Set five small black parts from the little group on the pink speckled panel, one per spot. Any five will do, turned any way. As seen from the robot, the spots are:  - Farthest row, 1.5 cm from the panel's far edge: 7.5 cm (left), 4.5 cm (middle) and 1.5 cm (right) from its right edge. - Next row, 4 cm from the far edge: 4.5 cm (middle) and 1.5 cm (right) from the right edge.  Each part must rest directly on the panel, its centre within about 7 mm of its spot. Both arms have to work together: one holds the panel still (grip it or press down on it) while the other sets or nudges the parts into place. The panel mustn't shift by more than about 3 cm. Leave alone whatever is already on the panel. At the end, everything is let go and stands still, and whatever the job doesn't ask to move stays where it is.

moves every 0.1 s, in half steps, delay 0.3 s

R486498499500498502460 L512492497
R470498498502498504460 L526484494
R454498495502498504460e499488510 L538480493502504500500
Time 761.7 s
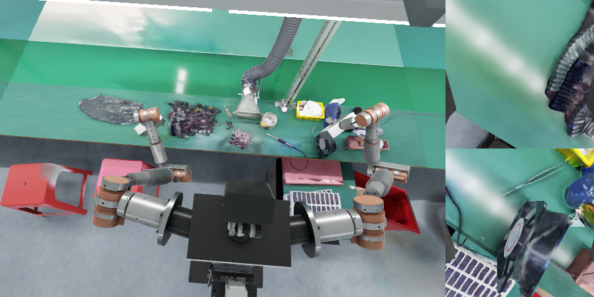C571 R634764366500596529581482556072e674749309 L410793380500596527580484557072e436775310

R443498494502496504463e501482514 L545478491e504502494
R431500493504494506479 L559476488502504500500e505504492
R415504492505492510500 L565478487504508500500
R409510489507490514500e475512508 L578478492504510498500
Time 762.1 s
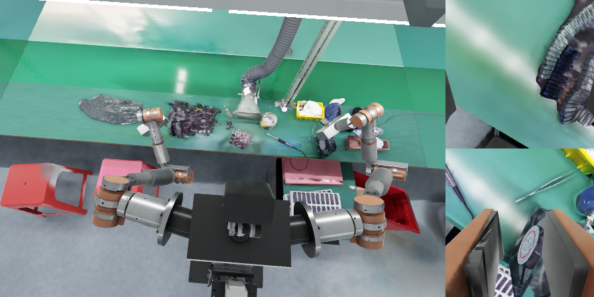C571 R627764365498596529580484557010e672749311 L416791379500596527581484556072e438774309

R411516487507490514500e486512499 L582480498504512498500
R413520485507488514500 L586480502506518498500e503504492
R411520485509486517500 L588484501508522499500e487512493
R413524485510484521500 L585490504512532499500
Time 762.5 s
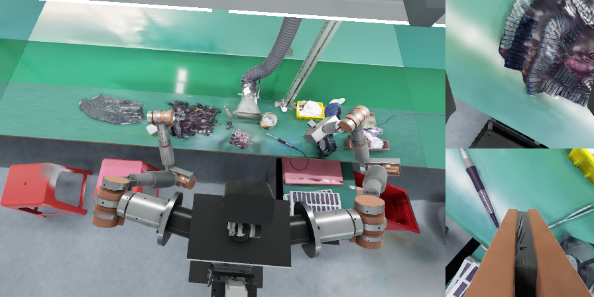C571 R609766363489594533578487562000e668750313 L430786377503596529585482550072e442774307

R427526485509482517500 L591490505514540497500
R427528483511482519500e544450493 L587494509518548497500e466518497
R421530484512482521500e525480488 L585496512520558495500e438524507
R427536485509482519500e497530480 L583502512524568496500
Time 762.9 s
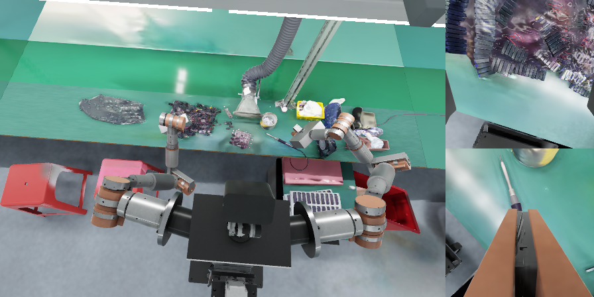C571 R590770361473588538572492569000e674744312 L448783378510594534593479531072e441776305

R423538488510484521500 L583506514526576496500
R425544488507486519500 L583510514528584494500e408512525
R423546486507486517500 L580508518529588492500e395502540
R423548488507486516500 L572516519530588496500
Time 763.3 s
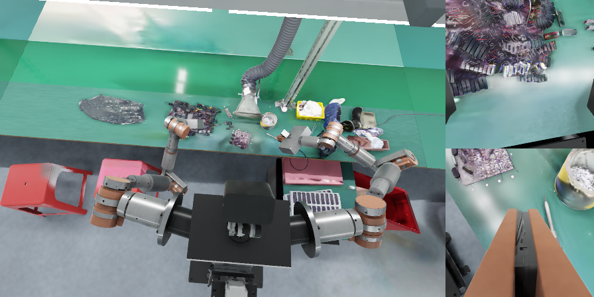C571 R572776359453578541562496578000e678743309 L468783381532587538594474480072e431779306

R425550488505488516500 L574518521530586494500
R429554491503492512500 L568522521528578494500
R433556495503492510500e461538489 L562522521526568496500
R446544498503494508500e469526494 L550522518520554497500
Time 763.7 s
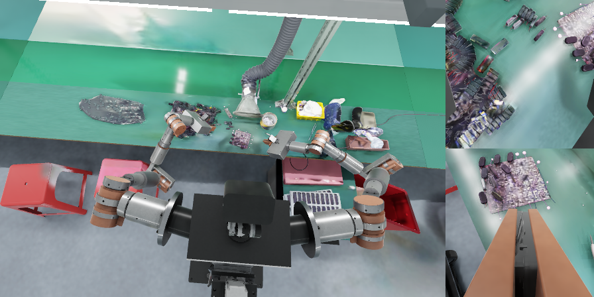C571 R556786357440569540554498584000e672754304 L487787383560577524557481420072e414779313

R458542501500496506500 L540520519514542497500
R470528502500496506500 L525512514510526499500
R482520501 L519506511506516500500
R488510501 L514502505504510498500
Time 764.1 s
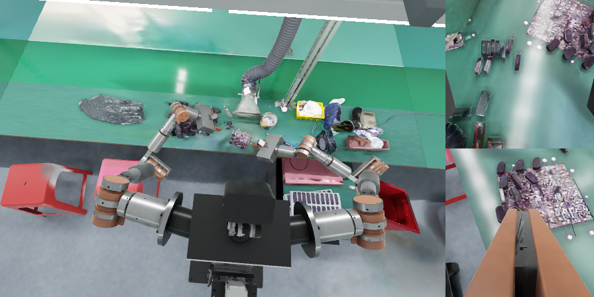C571 R544797357434564539549498587000e665761301 L498793387570572504512495401072e408772324

R492504499 L510500503504506500500
L506500502
L504496502
L504496500
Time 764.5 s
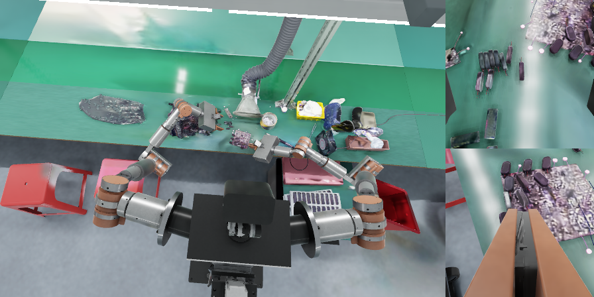C571 R540800357432563538548499588000e662764301 L501796389570571499500498400072e409769329

L504496500
L504496500
L504498500
hold
R494506506 L504512498500500498460
R489514511 L506526494500498500460
R485520513 L510534493500498500460
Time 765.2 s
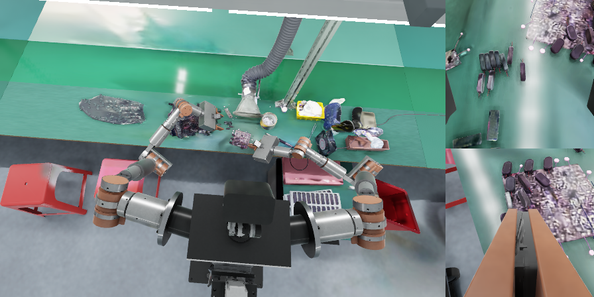C571 R540801357432563538548499588000e661764300 L501796389570571499499499400072e409768329

R485522513 L512538493500498500475
R488528507500498502500 L514538495500496500491
R490530503 L518534495
R496526502 L516524497
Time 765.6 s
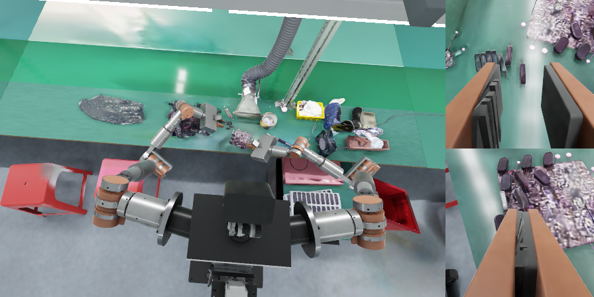C571 R537804359432563538548499588000e659765301 L503800389571571500500499400017e410770327

R498518500 L514514499
R498508500 L508506499500498500500
L506504500
L504502500
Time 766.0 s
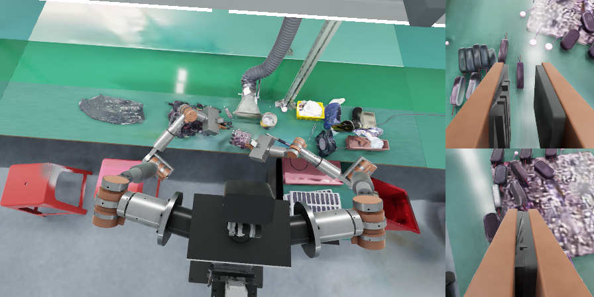C571 R536809361431562538547499588000e657766300 L506806388571570501502499400012e412772325

hold
hold
hold
R502502500
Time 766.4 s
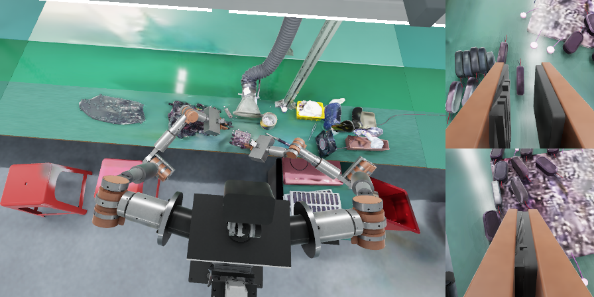C571 R536810361431562538547499588000e657767300 L507807388571570501502500400012e413772324

R502506500
R500508500
R500506500
R500504500
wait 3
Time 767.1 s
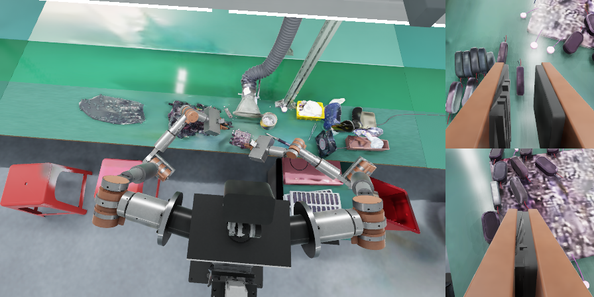C571 R535810361431561538547500588000e657767300 L507807388571570501502500400012e413772324

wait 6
L506508502
L514516505
L514512503500502500500
L512508501
L508504501
L506502500
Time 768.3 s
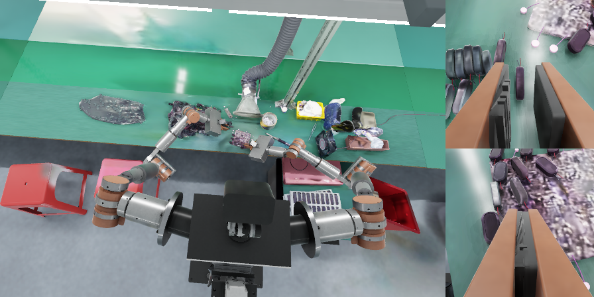C571 R535810361430561538547500588000e657767300 L509810388571571501503499400012e414772324

hold
hold
hold
hold
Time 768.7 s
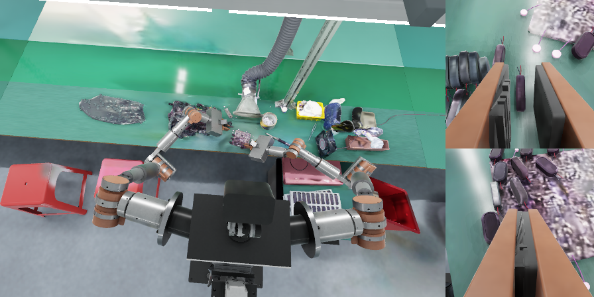C571 R535810361430561538547500588000e657767300 L510811388571571501502499400012e416772325

L500500500500502500493
L500500500500502500493
hold
hold
R502500498
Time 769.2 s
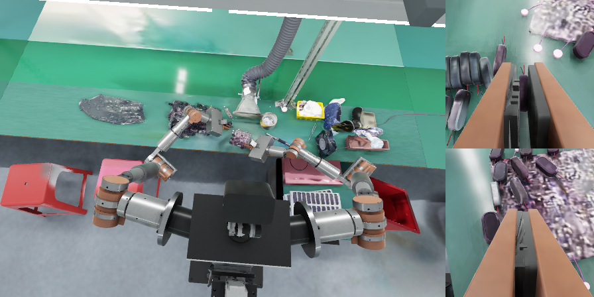C571 R535810361430561538547500588000e657767300 L510811388571571501502499400005e416771325

L500500500500500500506
hold
L496490500
R500502500 L492480501
L492476501
L494472500
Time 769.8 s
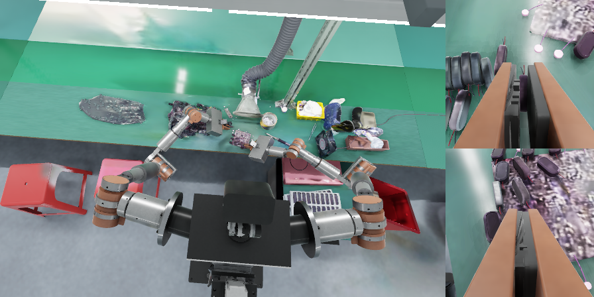C571 R535810361430561538547499588000e657767300 L510810388571571501501499400005e416771325

L514478477500498500500
L535488453500496500500
L563492453500492500500
L583492462500488500500
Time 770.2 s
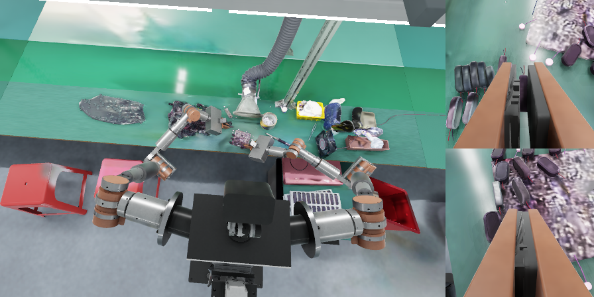C571 R535810361430561538547499588000e657767300 L510805388571571501502500400005e416771325

L590496471500486500500
R500500500 L593502477500486500500
L582504492500492500500e537484511
L573504505500496498500e524472532
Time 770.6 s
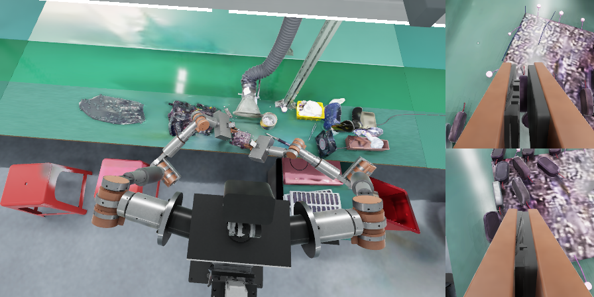C571 R535810361430561538547499588000e657767300 L524803380570571506509500400005e424774320

L537512507
L512522497
L502518496e483496515
R502500500 L500512498e478492524
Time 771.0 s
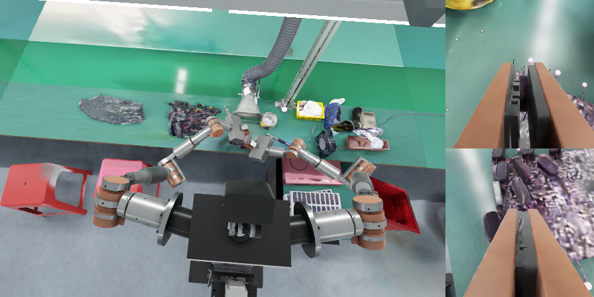C571 R535810361430561538547499588000e657767300 L539804379570571510516499401005e432772320

R502500500 L496508502
hold
hold
hold
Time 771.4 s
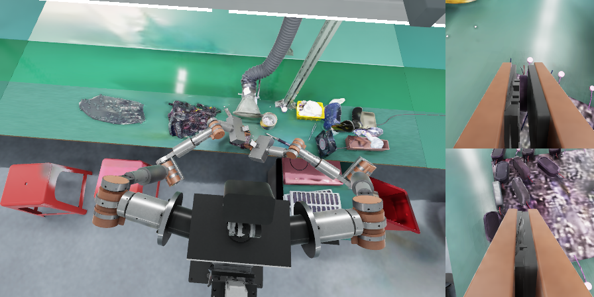C571 R535810361430561537547499588000e657767300 L540808378570571511516499401005e430771322

L502504498
L504510498
L504510498
L502508500e487490519
L500506500e482488523
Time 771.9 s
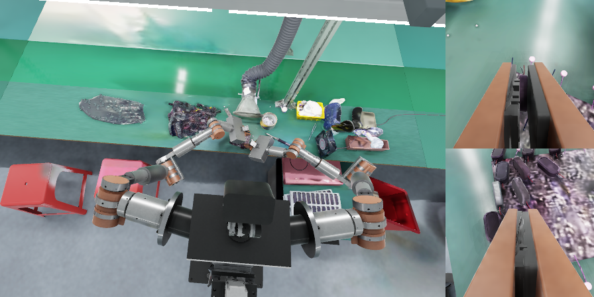C571 R535810361430561537547499588000e657767300 L540808378570571511516500401005e430771323

L500506498
hold
hold
hold
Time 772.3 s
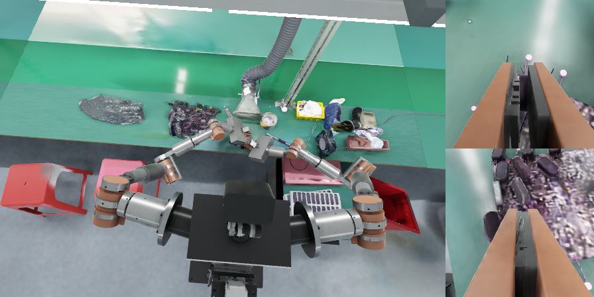C571 R535810361430561537547499588000e657767300 L541810378570571511516499401005e428770325

hold
L500500500500500500514
L500500500500500500507
hold
hold
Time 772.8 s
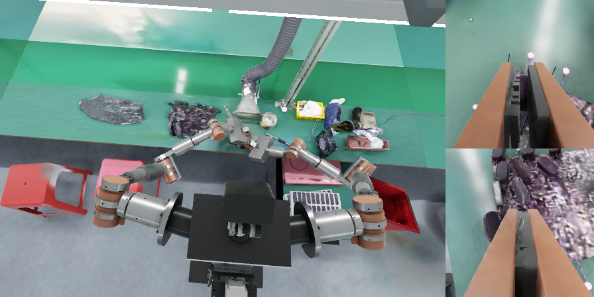C571 R535810361430561537547499588000e657767300 L541810378570571511516499401009e428770325

hold
hold
hold
L496490500
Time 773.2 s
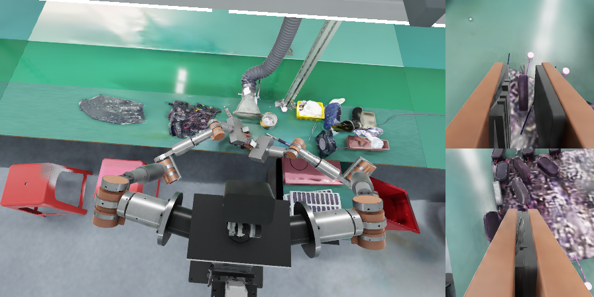C571 R535810361430561537547499588000e657767300 L541810378570571511516499401012e428770325

L494478500
L488472501
L482468499
L454478497500502500500e451498516
L430490497500504500500e431504511
L409494521500508502500
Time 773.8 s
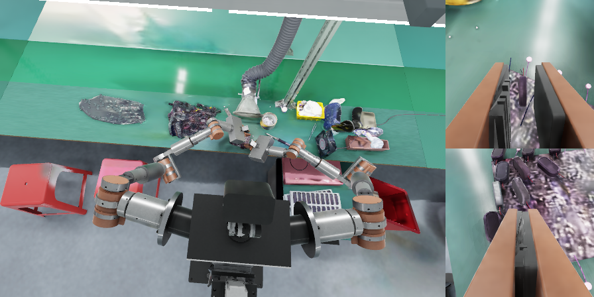C571 R535810361430561537547499588000e657767300 L539806378570571511516500401012e425769326

L403490543500512500500
L402496560500516500500
L407504565500518502500
L423510568500516500500
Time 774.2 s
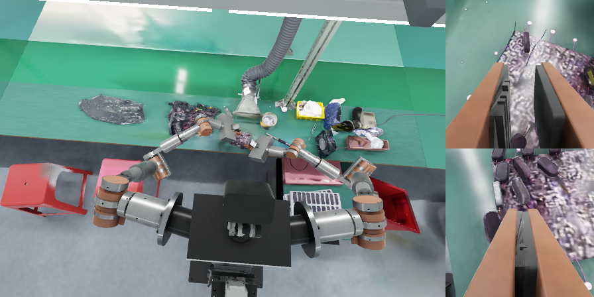C571 R535810361430561537547499588000e657767300 L524803379571571506510499401012e413768330

L435514573500514500500e492462533
L464512555500508500500e514474523
L494506533
L503508518500502500500
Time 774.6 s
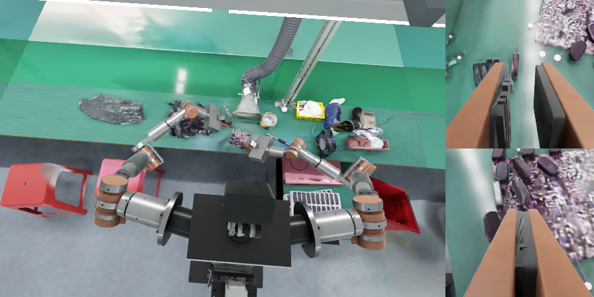C571 R535810361430561537547499588000e657767300 L506805393570571497496499400012e403761338

L501506514
L500502506
hold
hold
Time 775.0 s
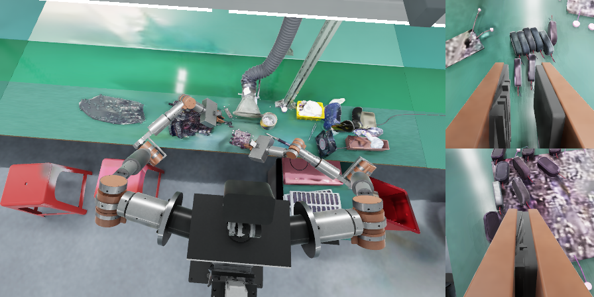C571 R535810361430561537547499588000e657767300 L503807400570571495494499400012e405757341

hold
L504508498
L508518495500496500500
L510520495
L510520495500496500500
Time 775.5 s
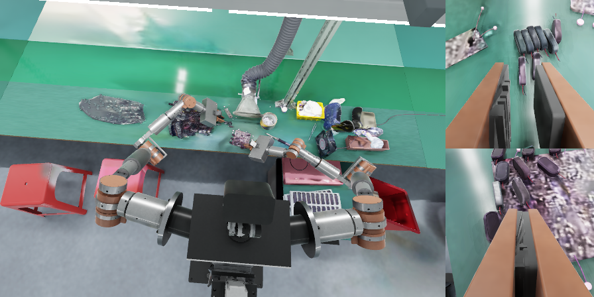C571 R535810361430561537547499588000e657767300 L503807400570571495494499400012e406757342

L512508499
L512500499
L514498501
L512500501
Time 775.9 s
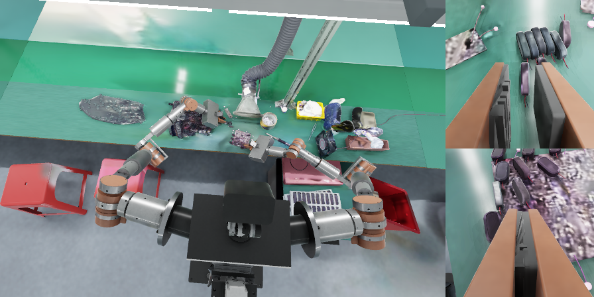C571 R535810361430561537547499588000e657767300 L505810400571571497497499400012e407758340

L506500500
hold
hold
hold
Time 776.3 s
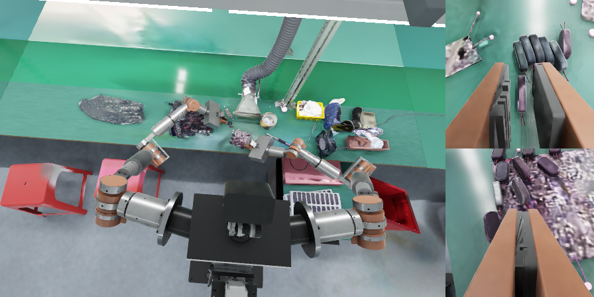C571 R535810361430561537547499588000e657767300 L507810400571571497497499400012e409758340

L500500500500500500493
L500500500500500500493
hold
hold
hold
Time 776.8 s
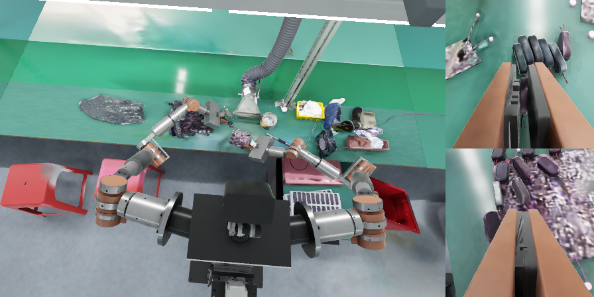C571 R535810361430561537547499588000e657767300 L507810400571571497497499400005e409758340

L500500500500500500506
hold
L496490500
L492480501
L496474500
L494474500
L502482470
L509492439
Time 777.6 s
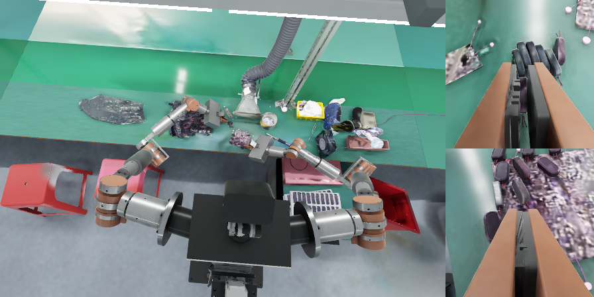C571 R535810361430561537547499588000e657767300 L507808399571571497497499400005e408758340

L532496421500504500500
L552494418500506500500
L565494425500508500500e540528471
L571498430500508500500e554524474
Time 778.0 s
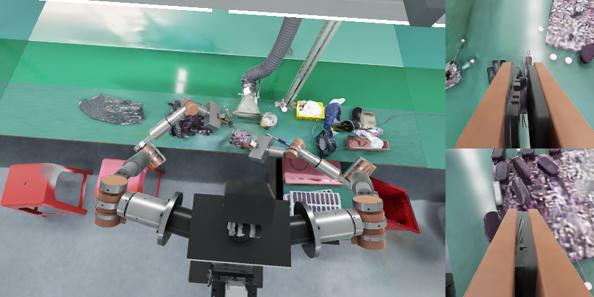C571 R535810361430561537547499588000e657767300 L509803392571571498497500400005e406761338

L582496444498506498500
L589498455500506498500
L583502478
L572506495
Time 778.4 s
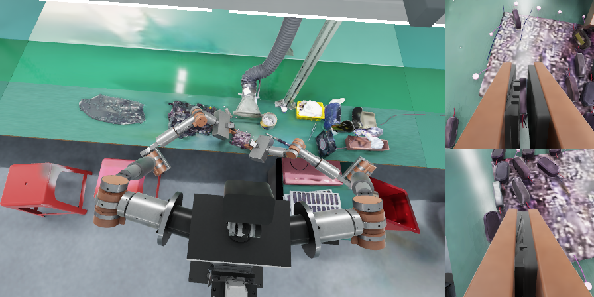C571 R535810361430561537547499588000e657767300 L522803377570571494492499400005e413766333

L540514499
L512520495
L502518496
L502510500
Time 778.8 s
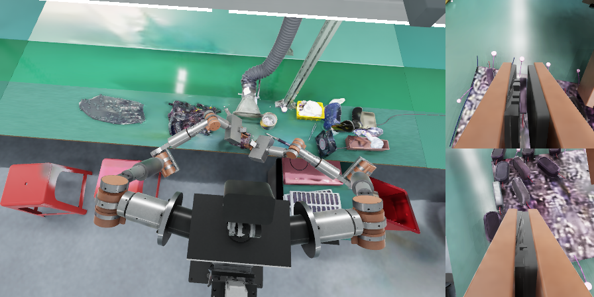C571 R535810361430561537547499588000e657767300 L538804372571570492490499401005e425765332

L502504500
Le499494508
Le497494508
hold
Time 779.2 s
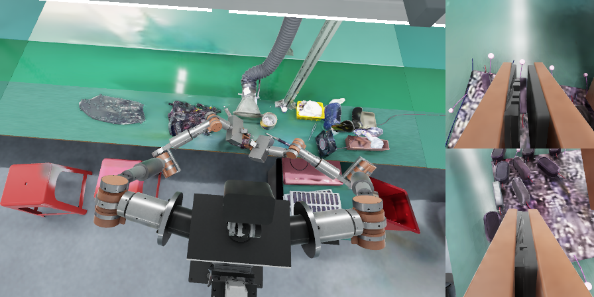C571 R535810361430561537547499588000e657767300 L539807372570571492490499401005e426765331

hold
hold
L500506500
L502510500
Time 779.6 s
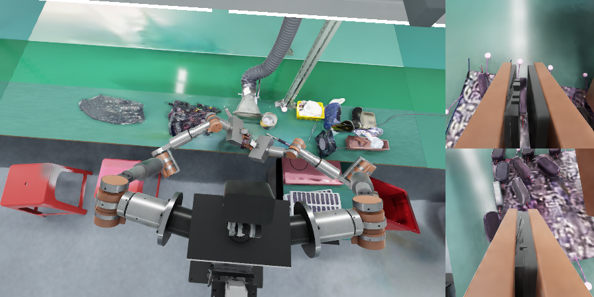C571 R535810361430561537547499588000e657767300 L539807372570571492489500401005e425765332

L502510500
L502508500
L500506500
L500504500e495492510
Le495490512
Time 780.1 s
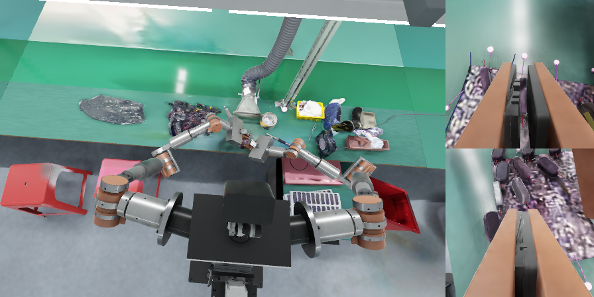C571 R535810361430561537547499588000e657767300 L539809372570571493490500401005e425765332

hold
hold
hold
L500500500500502500514
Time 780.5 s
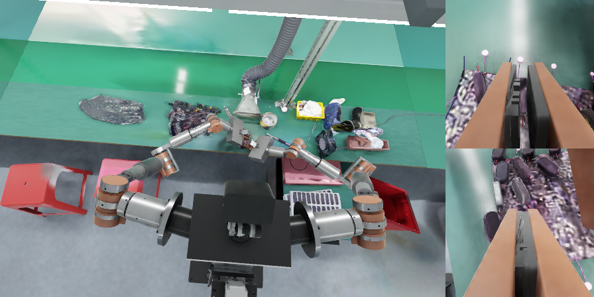C571 R535810361430561537547499588000e657767300 L540810372571570492490500401005e425764333

L500500500500502500507
hold
hold
hold
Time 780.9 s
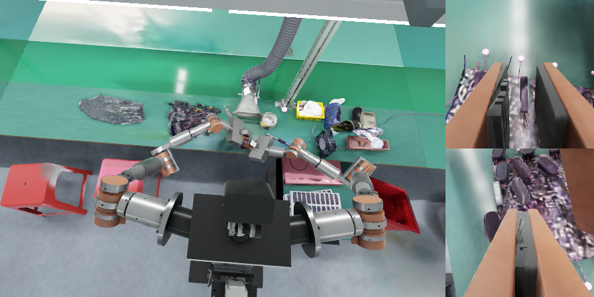C571 R535810361430561537547499588000e657767300 L539810372571570492489500401013e425764333

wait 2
L498488500
L494476500
L488470503
L482470503
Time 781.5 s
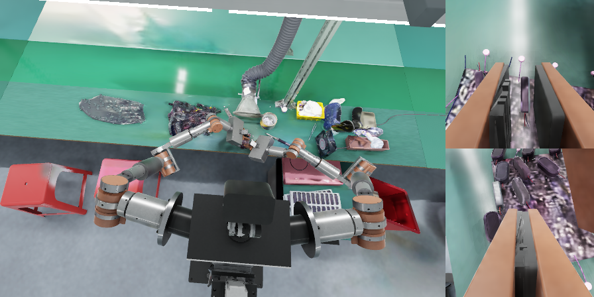C571 R535810361430561537547499588000e657767300 L539809372571570492489500401012e425764333

L458480503
L434488501
L418494524
L411494547
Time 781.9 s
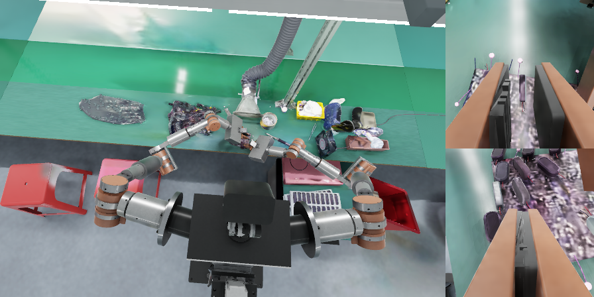C571 R535810361430561537547499588000e657767300 L536803372571570492489500401012e421763334

L414500563500498500500
L419508570e465486511
L435514575e487482515
L454516578
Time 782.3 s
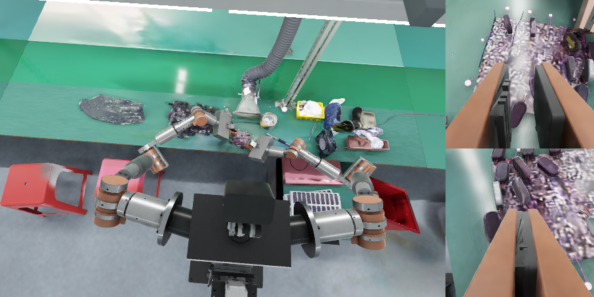C571 R535810361430561537547499588000e657767300 L519802378571570492489499401012e409763336

L478516554
L498510532
L501508518
L501504512
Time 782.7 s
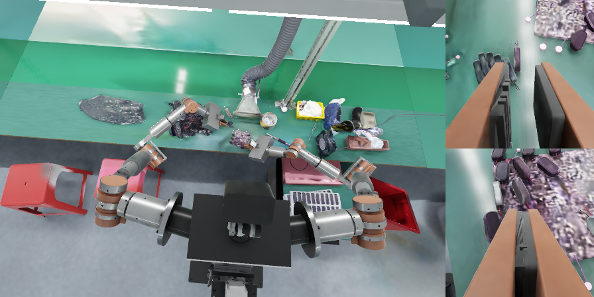C571 R535810361430561537547499588000e657767300 L506805393570571492489499401012e406759340

L500502506
hold
hold
hold
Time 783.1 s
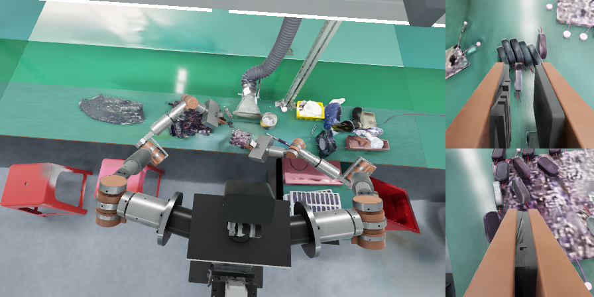C571 R535810361430561537547499588000e657767300 L506807397570571492489499401012e408757342

L506508500
L510514499
L512514497500502500500
L514514497500506502500
L512510497
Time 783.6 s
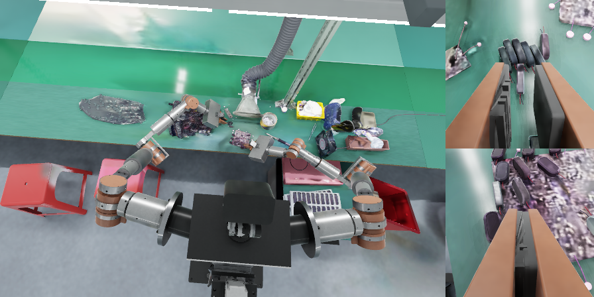C571 R535810361430561537547499588000e657767300 L507808397570571492490499401012e409756342

R500502498 L512504499
L506502500
hold
hold
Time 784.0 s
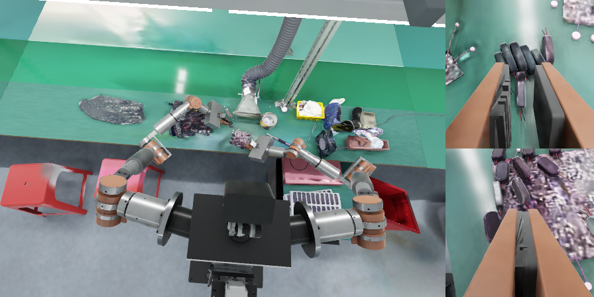C571 R535810361430561537547499588000e657767300 L509810397570571491487499401012e412756342

hold
L500500498500502500493
R500500500 L500500498500502500493
hold
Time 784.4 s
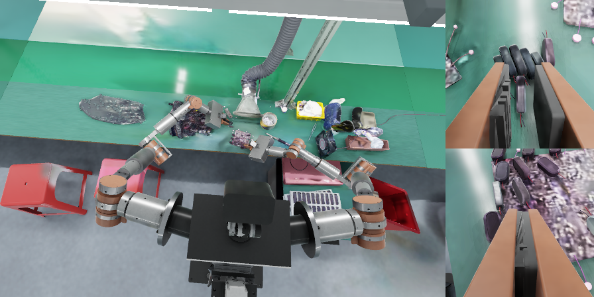C571 R535810361430561538547499588000e657767300 L510811397570571490487499401012e412755342

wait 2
L500500500500500500505
hold
L496490502
L492480503
L492476503
L492474503
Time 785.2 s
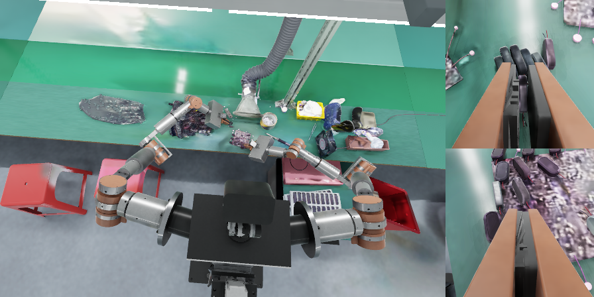C571 R535810361430561538547499588000e656767300 L510810397570571490486500401005e412755343

L502480474500494500500
R502500500 L510490445500488500500
L533494431500478500500
L555494426500468500500
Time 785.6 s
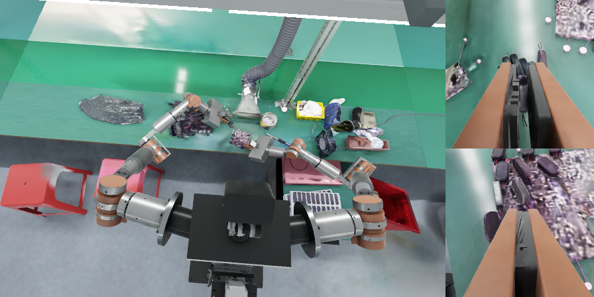C571 R535810361430561538547499588000e656767300 L509804397570571491488500401005e410756342

L575496432500468498500e547566426
L582500450500466498500e575556426
L575508482500476500500
L567510505500488500500
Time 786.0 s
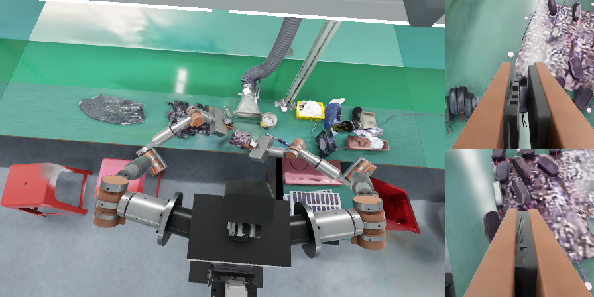C571 R535810361430561537547499588000e656767300 L518802384570571505507500400005e409766332

L539514509500492500500
L514520497
L502518498
L500512500
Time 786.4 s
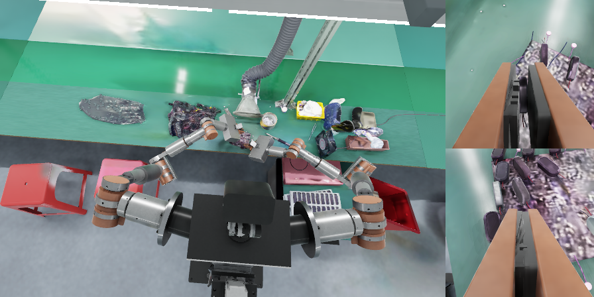C571 R535810361430561537547499588000e656767300 L532804380568571516523500403005e422772324

L500506500e491496509
Le491496509
hold
hold
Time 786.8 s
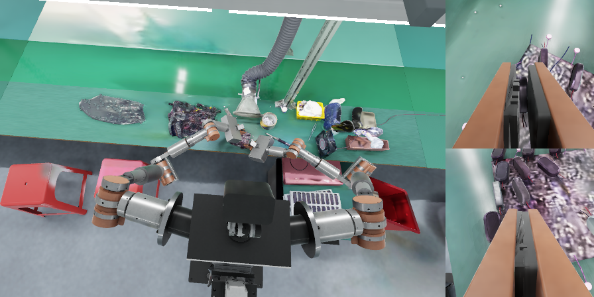C571 R535810361430561537547499588000e656767300 L534807380569571516523500403005e423772323

hold
L500506500
L502512500
L502510500
L500508500
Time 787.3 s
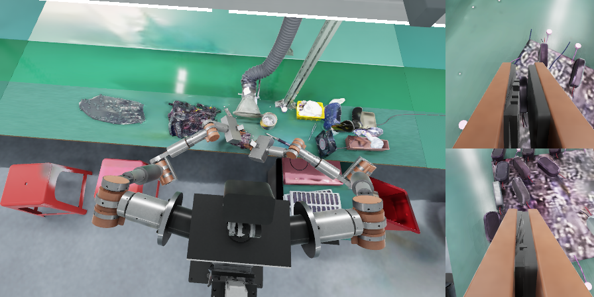C571 R535810361430561537547499588000e656767300 L533808380568571516523500403005e422772324

L500506500
Le491494509
Le491494511
L498504500
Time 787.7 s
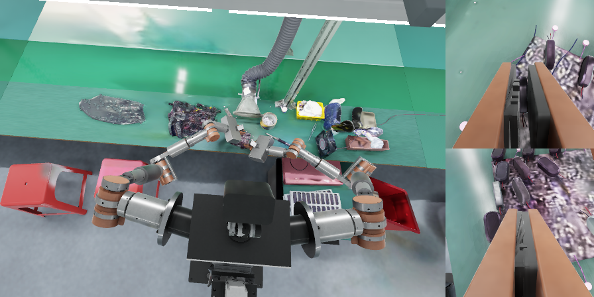C571 R535810361430561537547499588000e656767300 L533809381568571517524500403005e422772324

hold
hold
hold
L500500500500500500514
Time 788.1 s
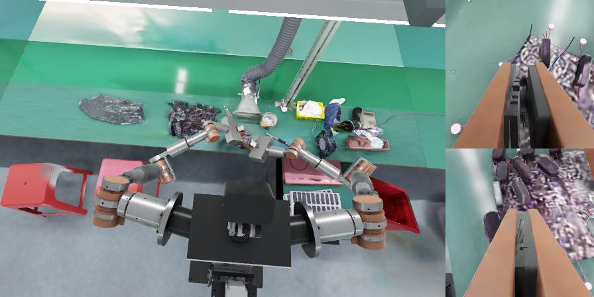C571 R535810361430561537547499588000e656767300 L534810380568571516523500403005e421772324

L500500500500500500506
hold
hold
hold
hold
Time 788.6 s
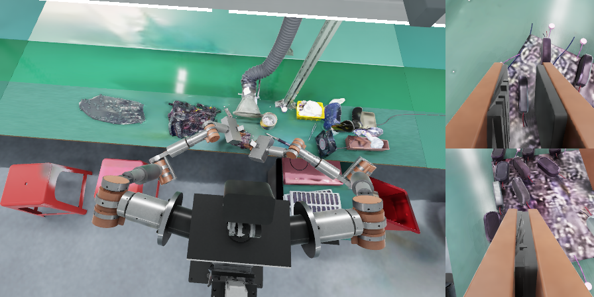C571 R535810361430561537547499588000e656767300 L534810380568571516523500403012e421772324

hold
L496490498
L494480496
L488474497
L482470499
L461474509500504500500
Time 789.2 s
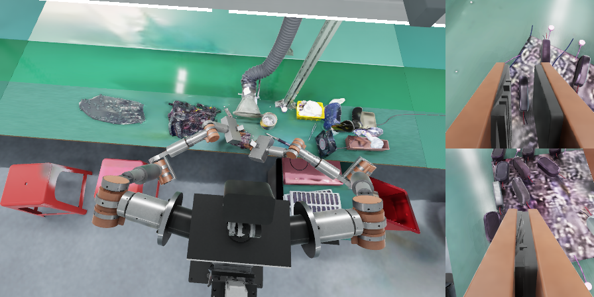C571 R535810361430561537547499588000e656767300 L533809380568571516524500403011e420771325

L441478518500508500500
L443494548500514500500
L453502572500518500500
L476508556500512500500
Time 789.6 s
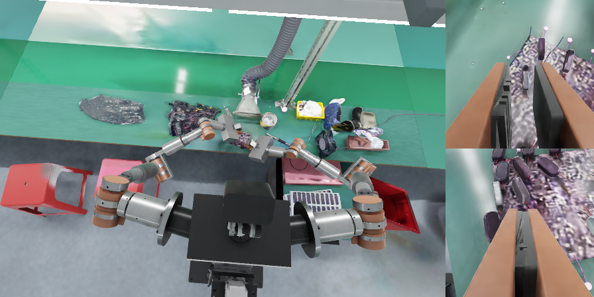C571 R535810361430561537547499588000e656767300 L527803380569571514521499402011e416770328

L500514526500506500500
L507512510
L502508506500502500500
L500504502
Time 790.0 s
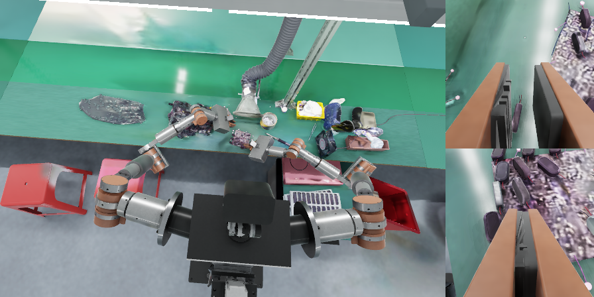C571 R535810361430561537547499588000e656767300 L519804392570571507511499401011e410763336

L500500502
hold
hold
hold
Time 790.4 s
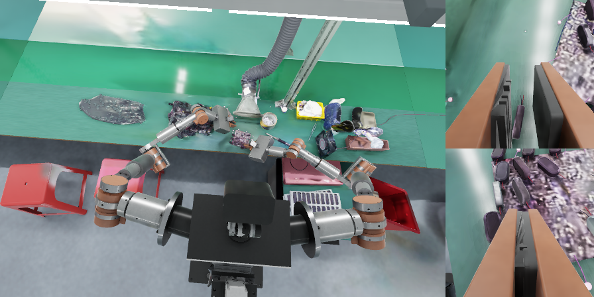C571 R535810361430561537547499588000e656767300 L519806392570572506510499400011e411763336

L506506500
L510512499
L510514499500502500500
L510514499
L506516498
L502518496
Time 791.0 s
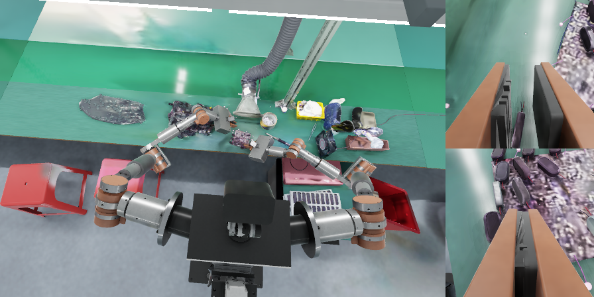C571 R535810361430561537547499588000e656767300 L521808392570571506510499400011e412763336

L492512497
L484504499
L482500499
L484500499
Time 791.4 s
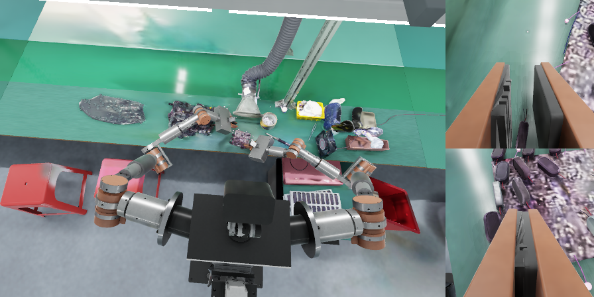C571 R535810361430561537547499588000e656767300 L522810392570571506509499400011e413763336

L490502499
hold
hold
hold
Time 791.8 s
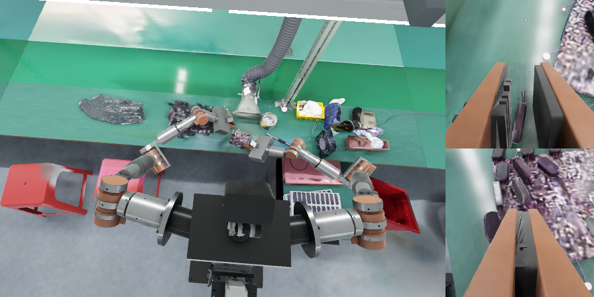C571 R535810361430561537547499588000e656767300 L519810392570571506509499400011e411763335

hold
L500500500500502500494
L500500500500502500494
hold
hold
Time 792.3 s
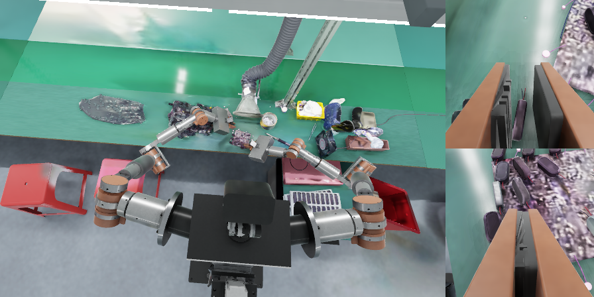C571 R535810361430561537547499588000e656767300 L519810392570571506508499400008e411764335

hold
hold
hold
hold
L500488502
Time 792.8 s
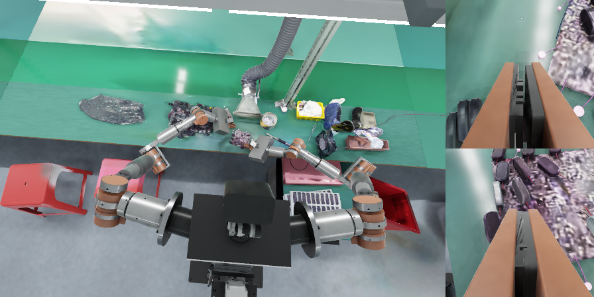C571 R535810361430561537547499588000e656767300 L519810391571571505508499400004e411764335

L498476504
L496470504502500500505
L494470502
L512476473500490500500
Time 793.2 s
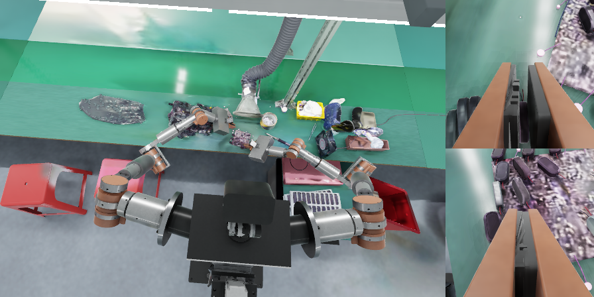C571 R535810361430561537547499588000e656767300 L519809391570571504508499400005e411763335

L528480446500482500500
L548498448500482500500
L560510467500482498500
L541516481500490498500
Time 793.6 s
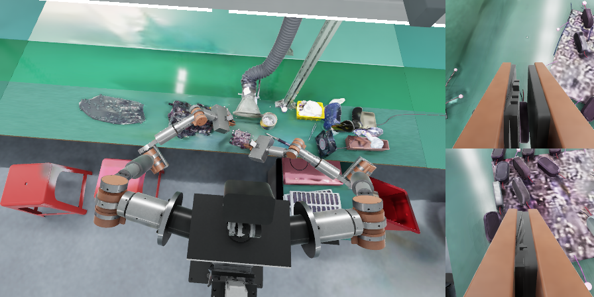C571 R535810361430561537547499588000e656767300 L520803389570571510514500401005e410764335

L514520495e519512483
L502516500
L502510498
L502504500
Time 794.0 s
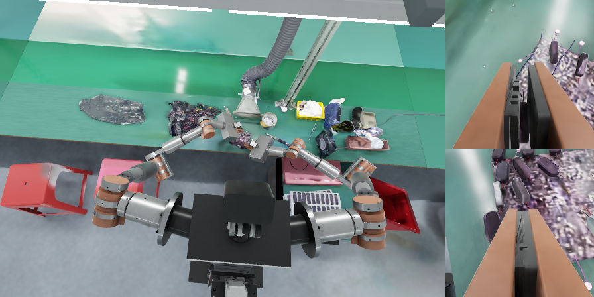C571 R535810361430561537547499588000e656767300 L529805383569571516523500403005e417770328

hold
hold
hold
L502506500
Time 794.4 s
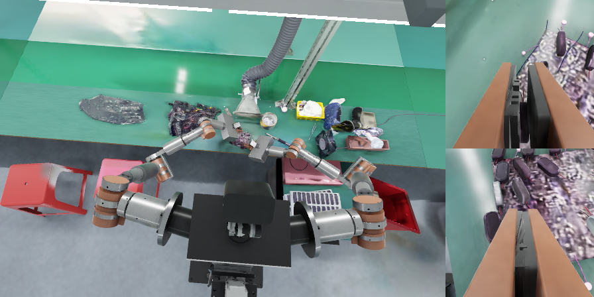C571 R535810361430561537547499588000e656767300 L529807383569571516523499403005e417771326

L504512500
L502512500
L500510500
L500506500
L500504500
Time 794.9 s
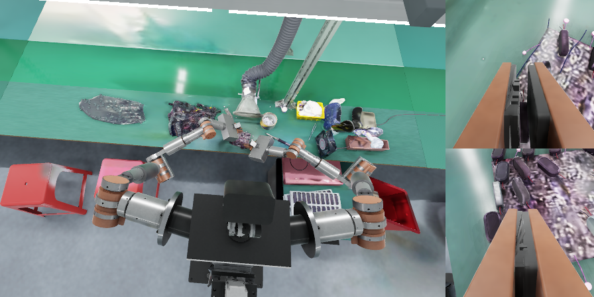C571 R535810361430561537547499588000e656767300 L529808383569571516524499403005e418771326

hold
hold
hold
hold
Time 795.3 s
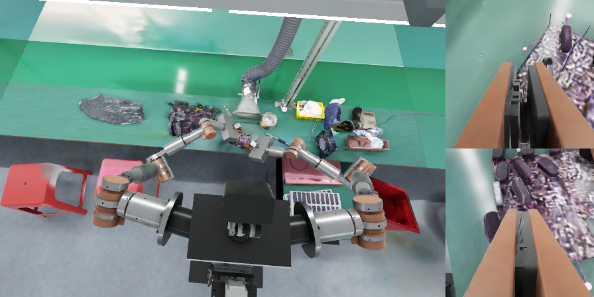C571 R535810361430561537547499588000e656767300 L529809383569571516524499403005e418771326

L500500500500500500514
R500502498 L500500500500500500505
L500500500500500500495
hold
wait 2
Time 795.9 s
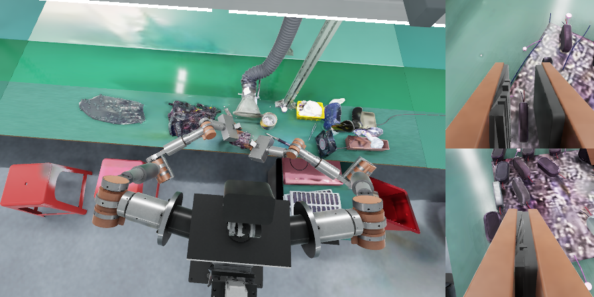C571 R535810361430561538547499588000e656767300 L529809383569571516524499403011e418771326

R502500500
L494490502
L490478503
R500500500 L486472499
L482472495
L464480497
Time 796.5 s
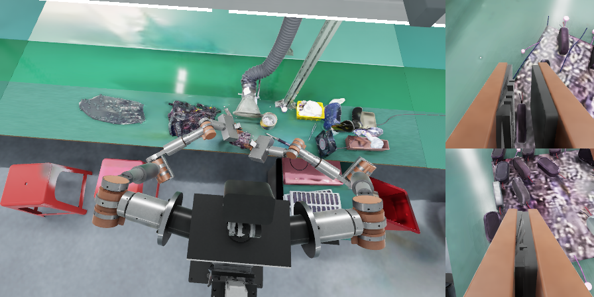C571 R535810361430561538547499588000e656767300 L529808383569571516523500403009e417771326

L450488502
L433492519500502502500
L426494536
L435506545500502500500
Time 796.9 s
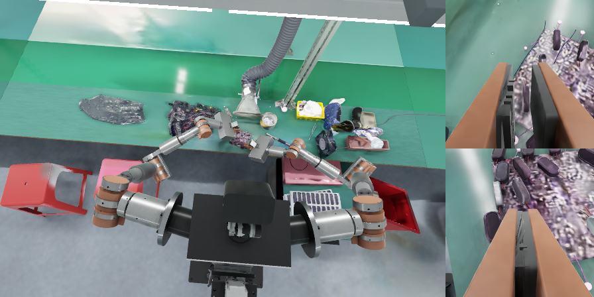C571 R535810361430561538547499588000e656767300 L523802383569570517523500403009e412771327

L449518544
L476518526e494498502
L495516510
L502512504
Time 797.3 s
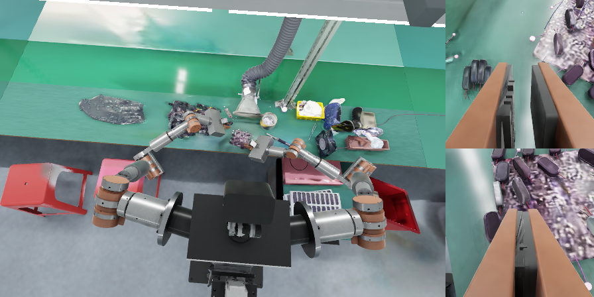C571 R535810361430561538547499588000e656767300 L510804389569571514521500402009e403769329

L500510504500502500500
L500504502
hold
hold
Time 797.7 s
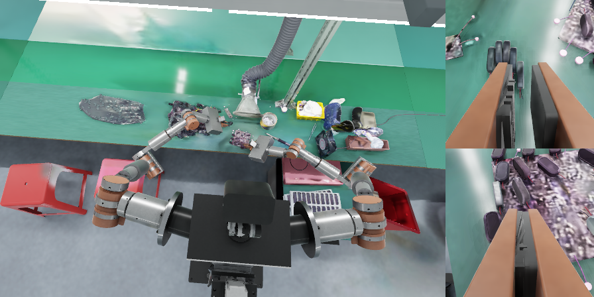C571 R535810361430561538547499588000e656767300 L507807392569571515521500402009e402769329

hold
L504508504
L510516505
L514514505498498500500
L514510505
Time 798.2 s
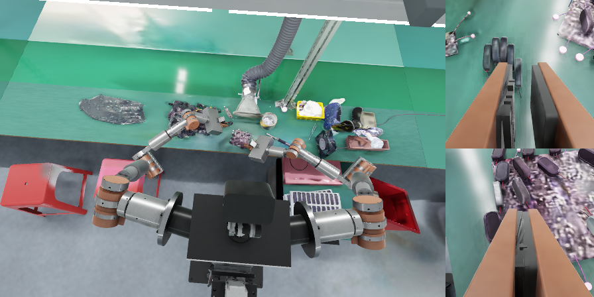C571 R535810361430561538547499588000e656767300 L507808392569571514521500402009e402769329

L512506505
L508504503
L506502502
hold
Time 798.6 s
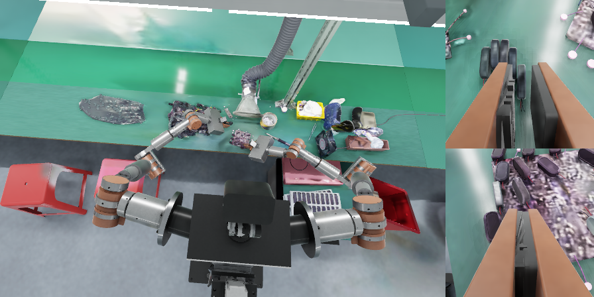C571 R535810361430561538547499588000e656767300 L510810393569571514521498402009e405769329

hold
hold
hold
L500500500502498500491
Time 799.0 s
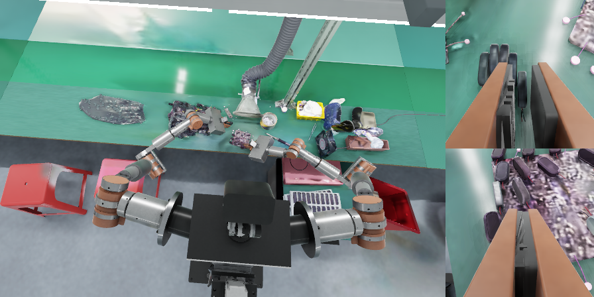C571 R535810361430561538547499588000e656767300 L511811393569571514522498402009e406768330

L498500500500498500491
hold
hold
hold
hold
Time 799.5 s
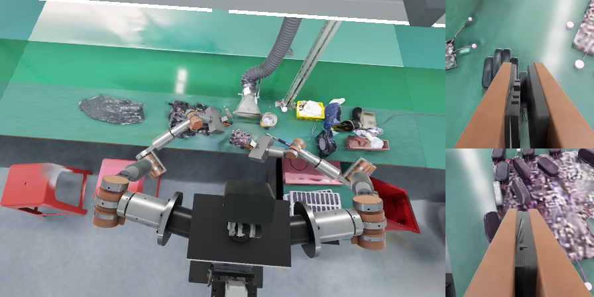C571 R535810361430561538547499588000e656767300 L511810394569571515522500402005e406768330

hold
L496492500
L492484501
L492476499
L494472498
L516478469502498500496
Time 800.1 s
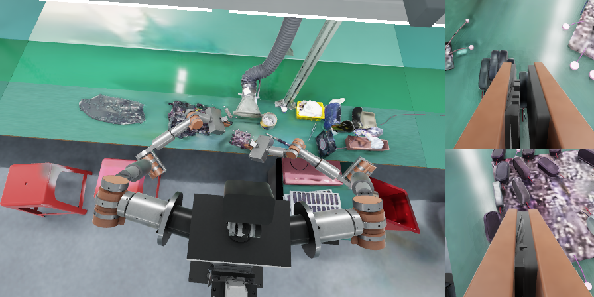C571 R535810361430561538547499588000e656767300 L511809394569571515522499402005e406768330

L538482439502496500496
L560492419500492500496
L572496420498486500496
L577504436498490498496
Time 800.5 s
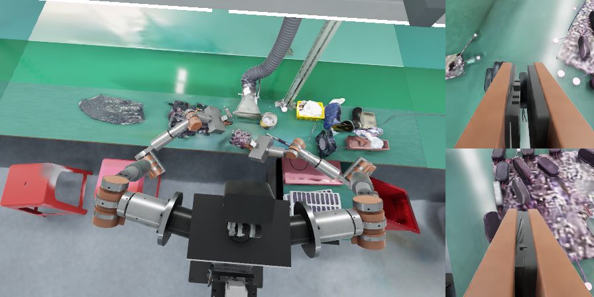C571 R535810361430561538547499588000e656767300 L512804390568571517524500403005e406770328

L577510454500496498496e567518461
L545516479e538508477
L514518495
L502514502
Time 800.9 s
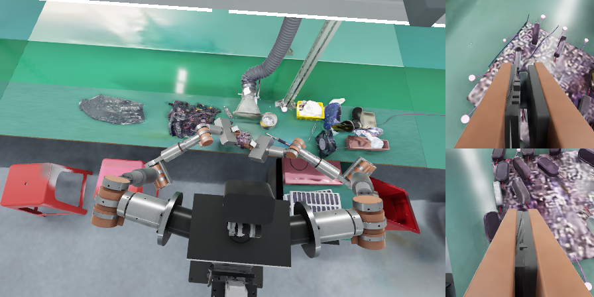C571 R535810361430561538547499588000e656767300 L527804376567571521531500405005e416776319

L502508500
hold
hold
hold
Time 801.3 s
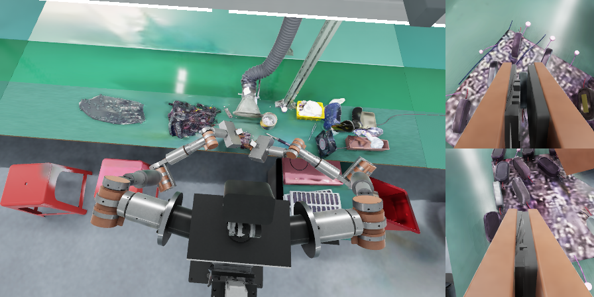C571 R535810361430561538547499588000e656767300 L531807374567571521531499405005e421777316

hold
L502506500
L502510502
L502512502
L502510500
L500508500
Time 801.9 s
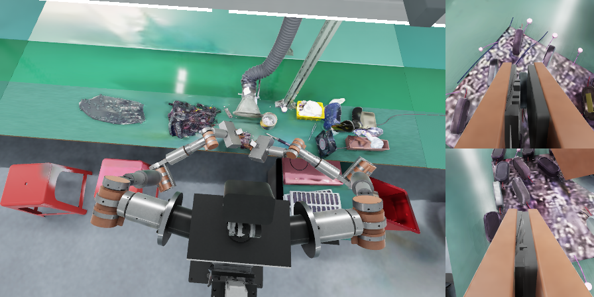C571 R535810361430561538547499588000e656767300 L531808374567571521531499405005e421777316

L500506500e489496509
Le489496511
L498504498
hold
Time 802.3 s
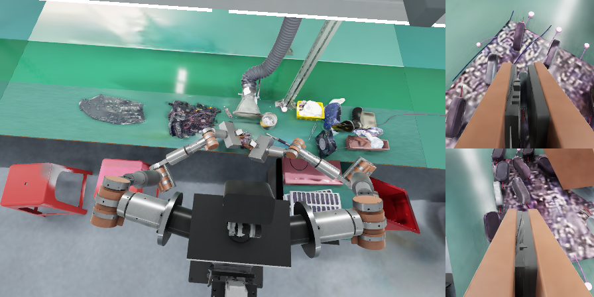C571 R535810361430561538547499588000e656767300 L532810374567571522531499405005e421777316

hold
L500500500500498500514
L500500500500500500507
hold
hold
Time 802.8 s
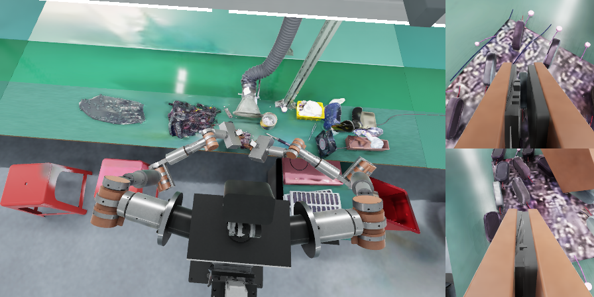C571 R535810361430561538547499588000e656767300 L532810374567571522532499405008e420777317

hold
hold
hold
L496490500
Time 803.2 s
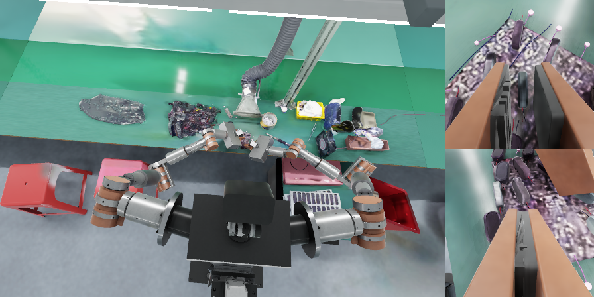C571 R535810361430561538547499588000e656767300 L532810374567571522532499405012e419777317

L494480498
L488474495
L483474491
L472468504
L463462519
L452466534
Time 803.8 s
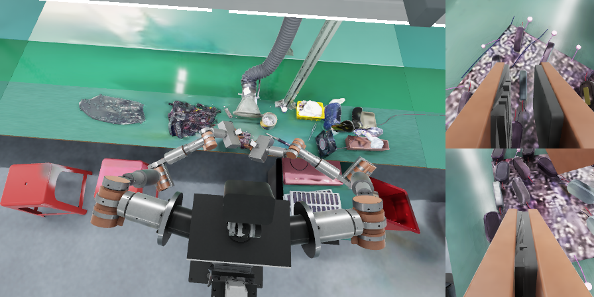C571 R535810361430561538547499588000e656767300 L530806374567571522531500405011e418776318

L451474544
L463486537
L476492526
L487496515
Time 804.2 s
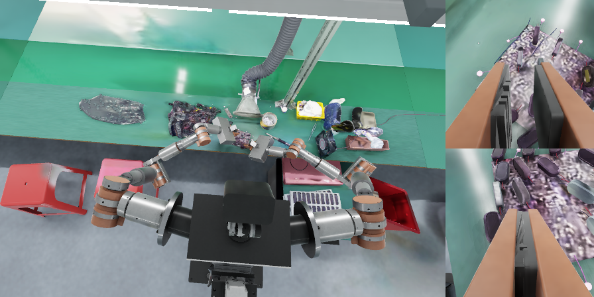C571 R535810361430561538547499588000e656767300 L522799377567571521531499405011e413775321

L491496511
L494498504
hold
hold
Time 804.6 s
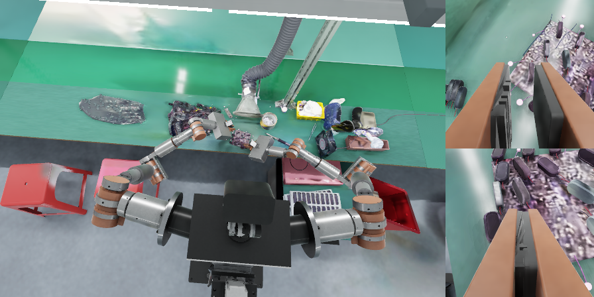C571 R535810361430561538547499588000e656767300 L517798382567571521531499405011e409773324

hold
R500484500500500500540 L494498498500500500540
R500470502500500500540 L488494497500500500540
R506464500500500500540 L484490495500500500540
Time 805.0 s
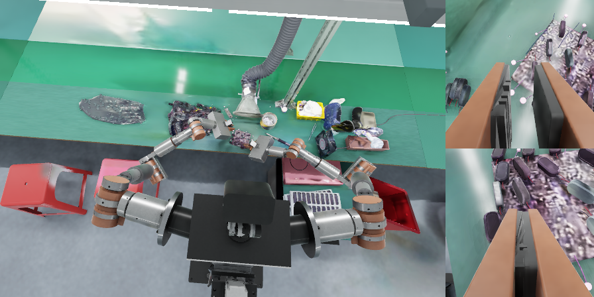C571 R535810361430561538547499588000e657767300 L516797383567571522531499405011e408773324

R512460497500500500532 L482486497500498500520
R527452488502500500520 L482486499500498500505
R541442479 L482486497
R539458481 L486490497
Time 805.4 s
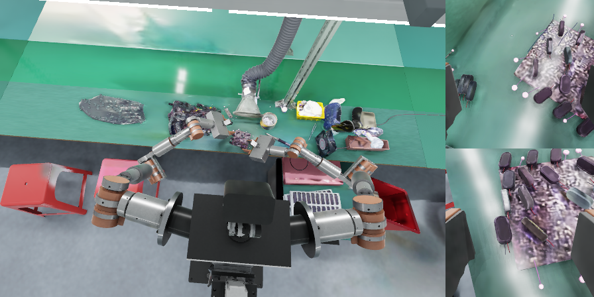C571 R536806359431562536547500588060e658765301 L514795382567571522531500405069e406772325

R533476483 L488492499
R521486486 L494496500
R514490493
R508494497
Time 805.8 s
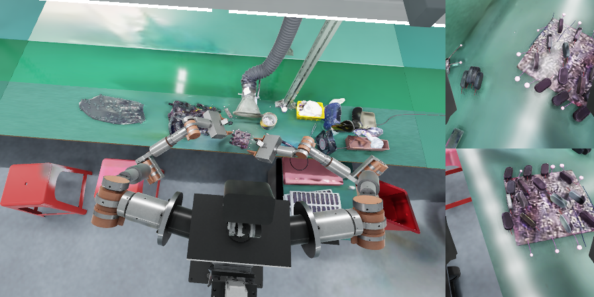C571 R543796356431562537547499588071e665761301 L510792382567571522532500405072e404772325

hold
hold
hold
hold
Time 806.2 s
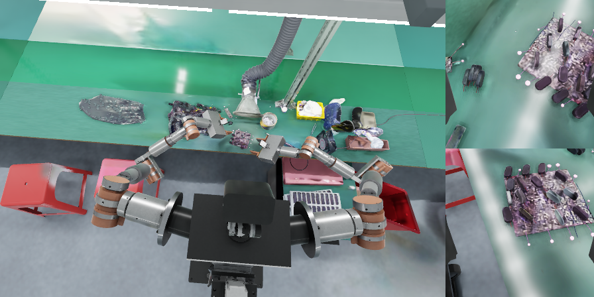C571 R545794355431562538547498588071e668760300 L510792382567571523532500405072e403772325

hold
hold
hold
hold
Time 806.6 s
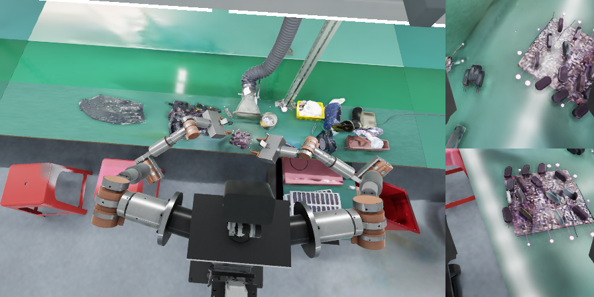C571 R545794355431562538547498588071e668759300 L510792382567571523532500405072e403772325

hold
hold
hold
hold
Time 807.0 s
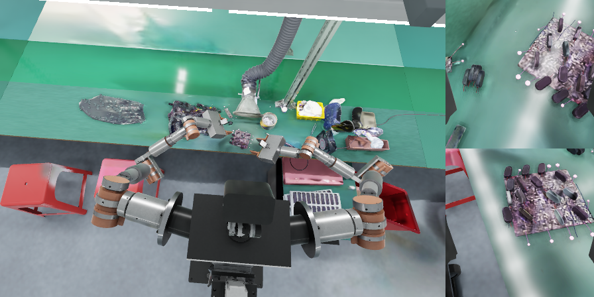C571 R545794355431562538547498588071e668759300 L510792382567571523532500405072e403772325

hold
hold
hold
hold
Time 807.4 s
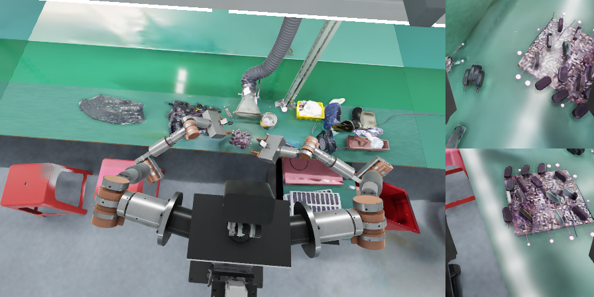C571 R545794355431562538547498588071e668759300 L510792382567571523532500405072e403772325

done
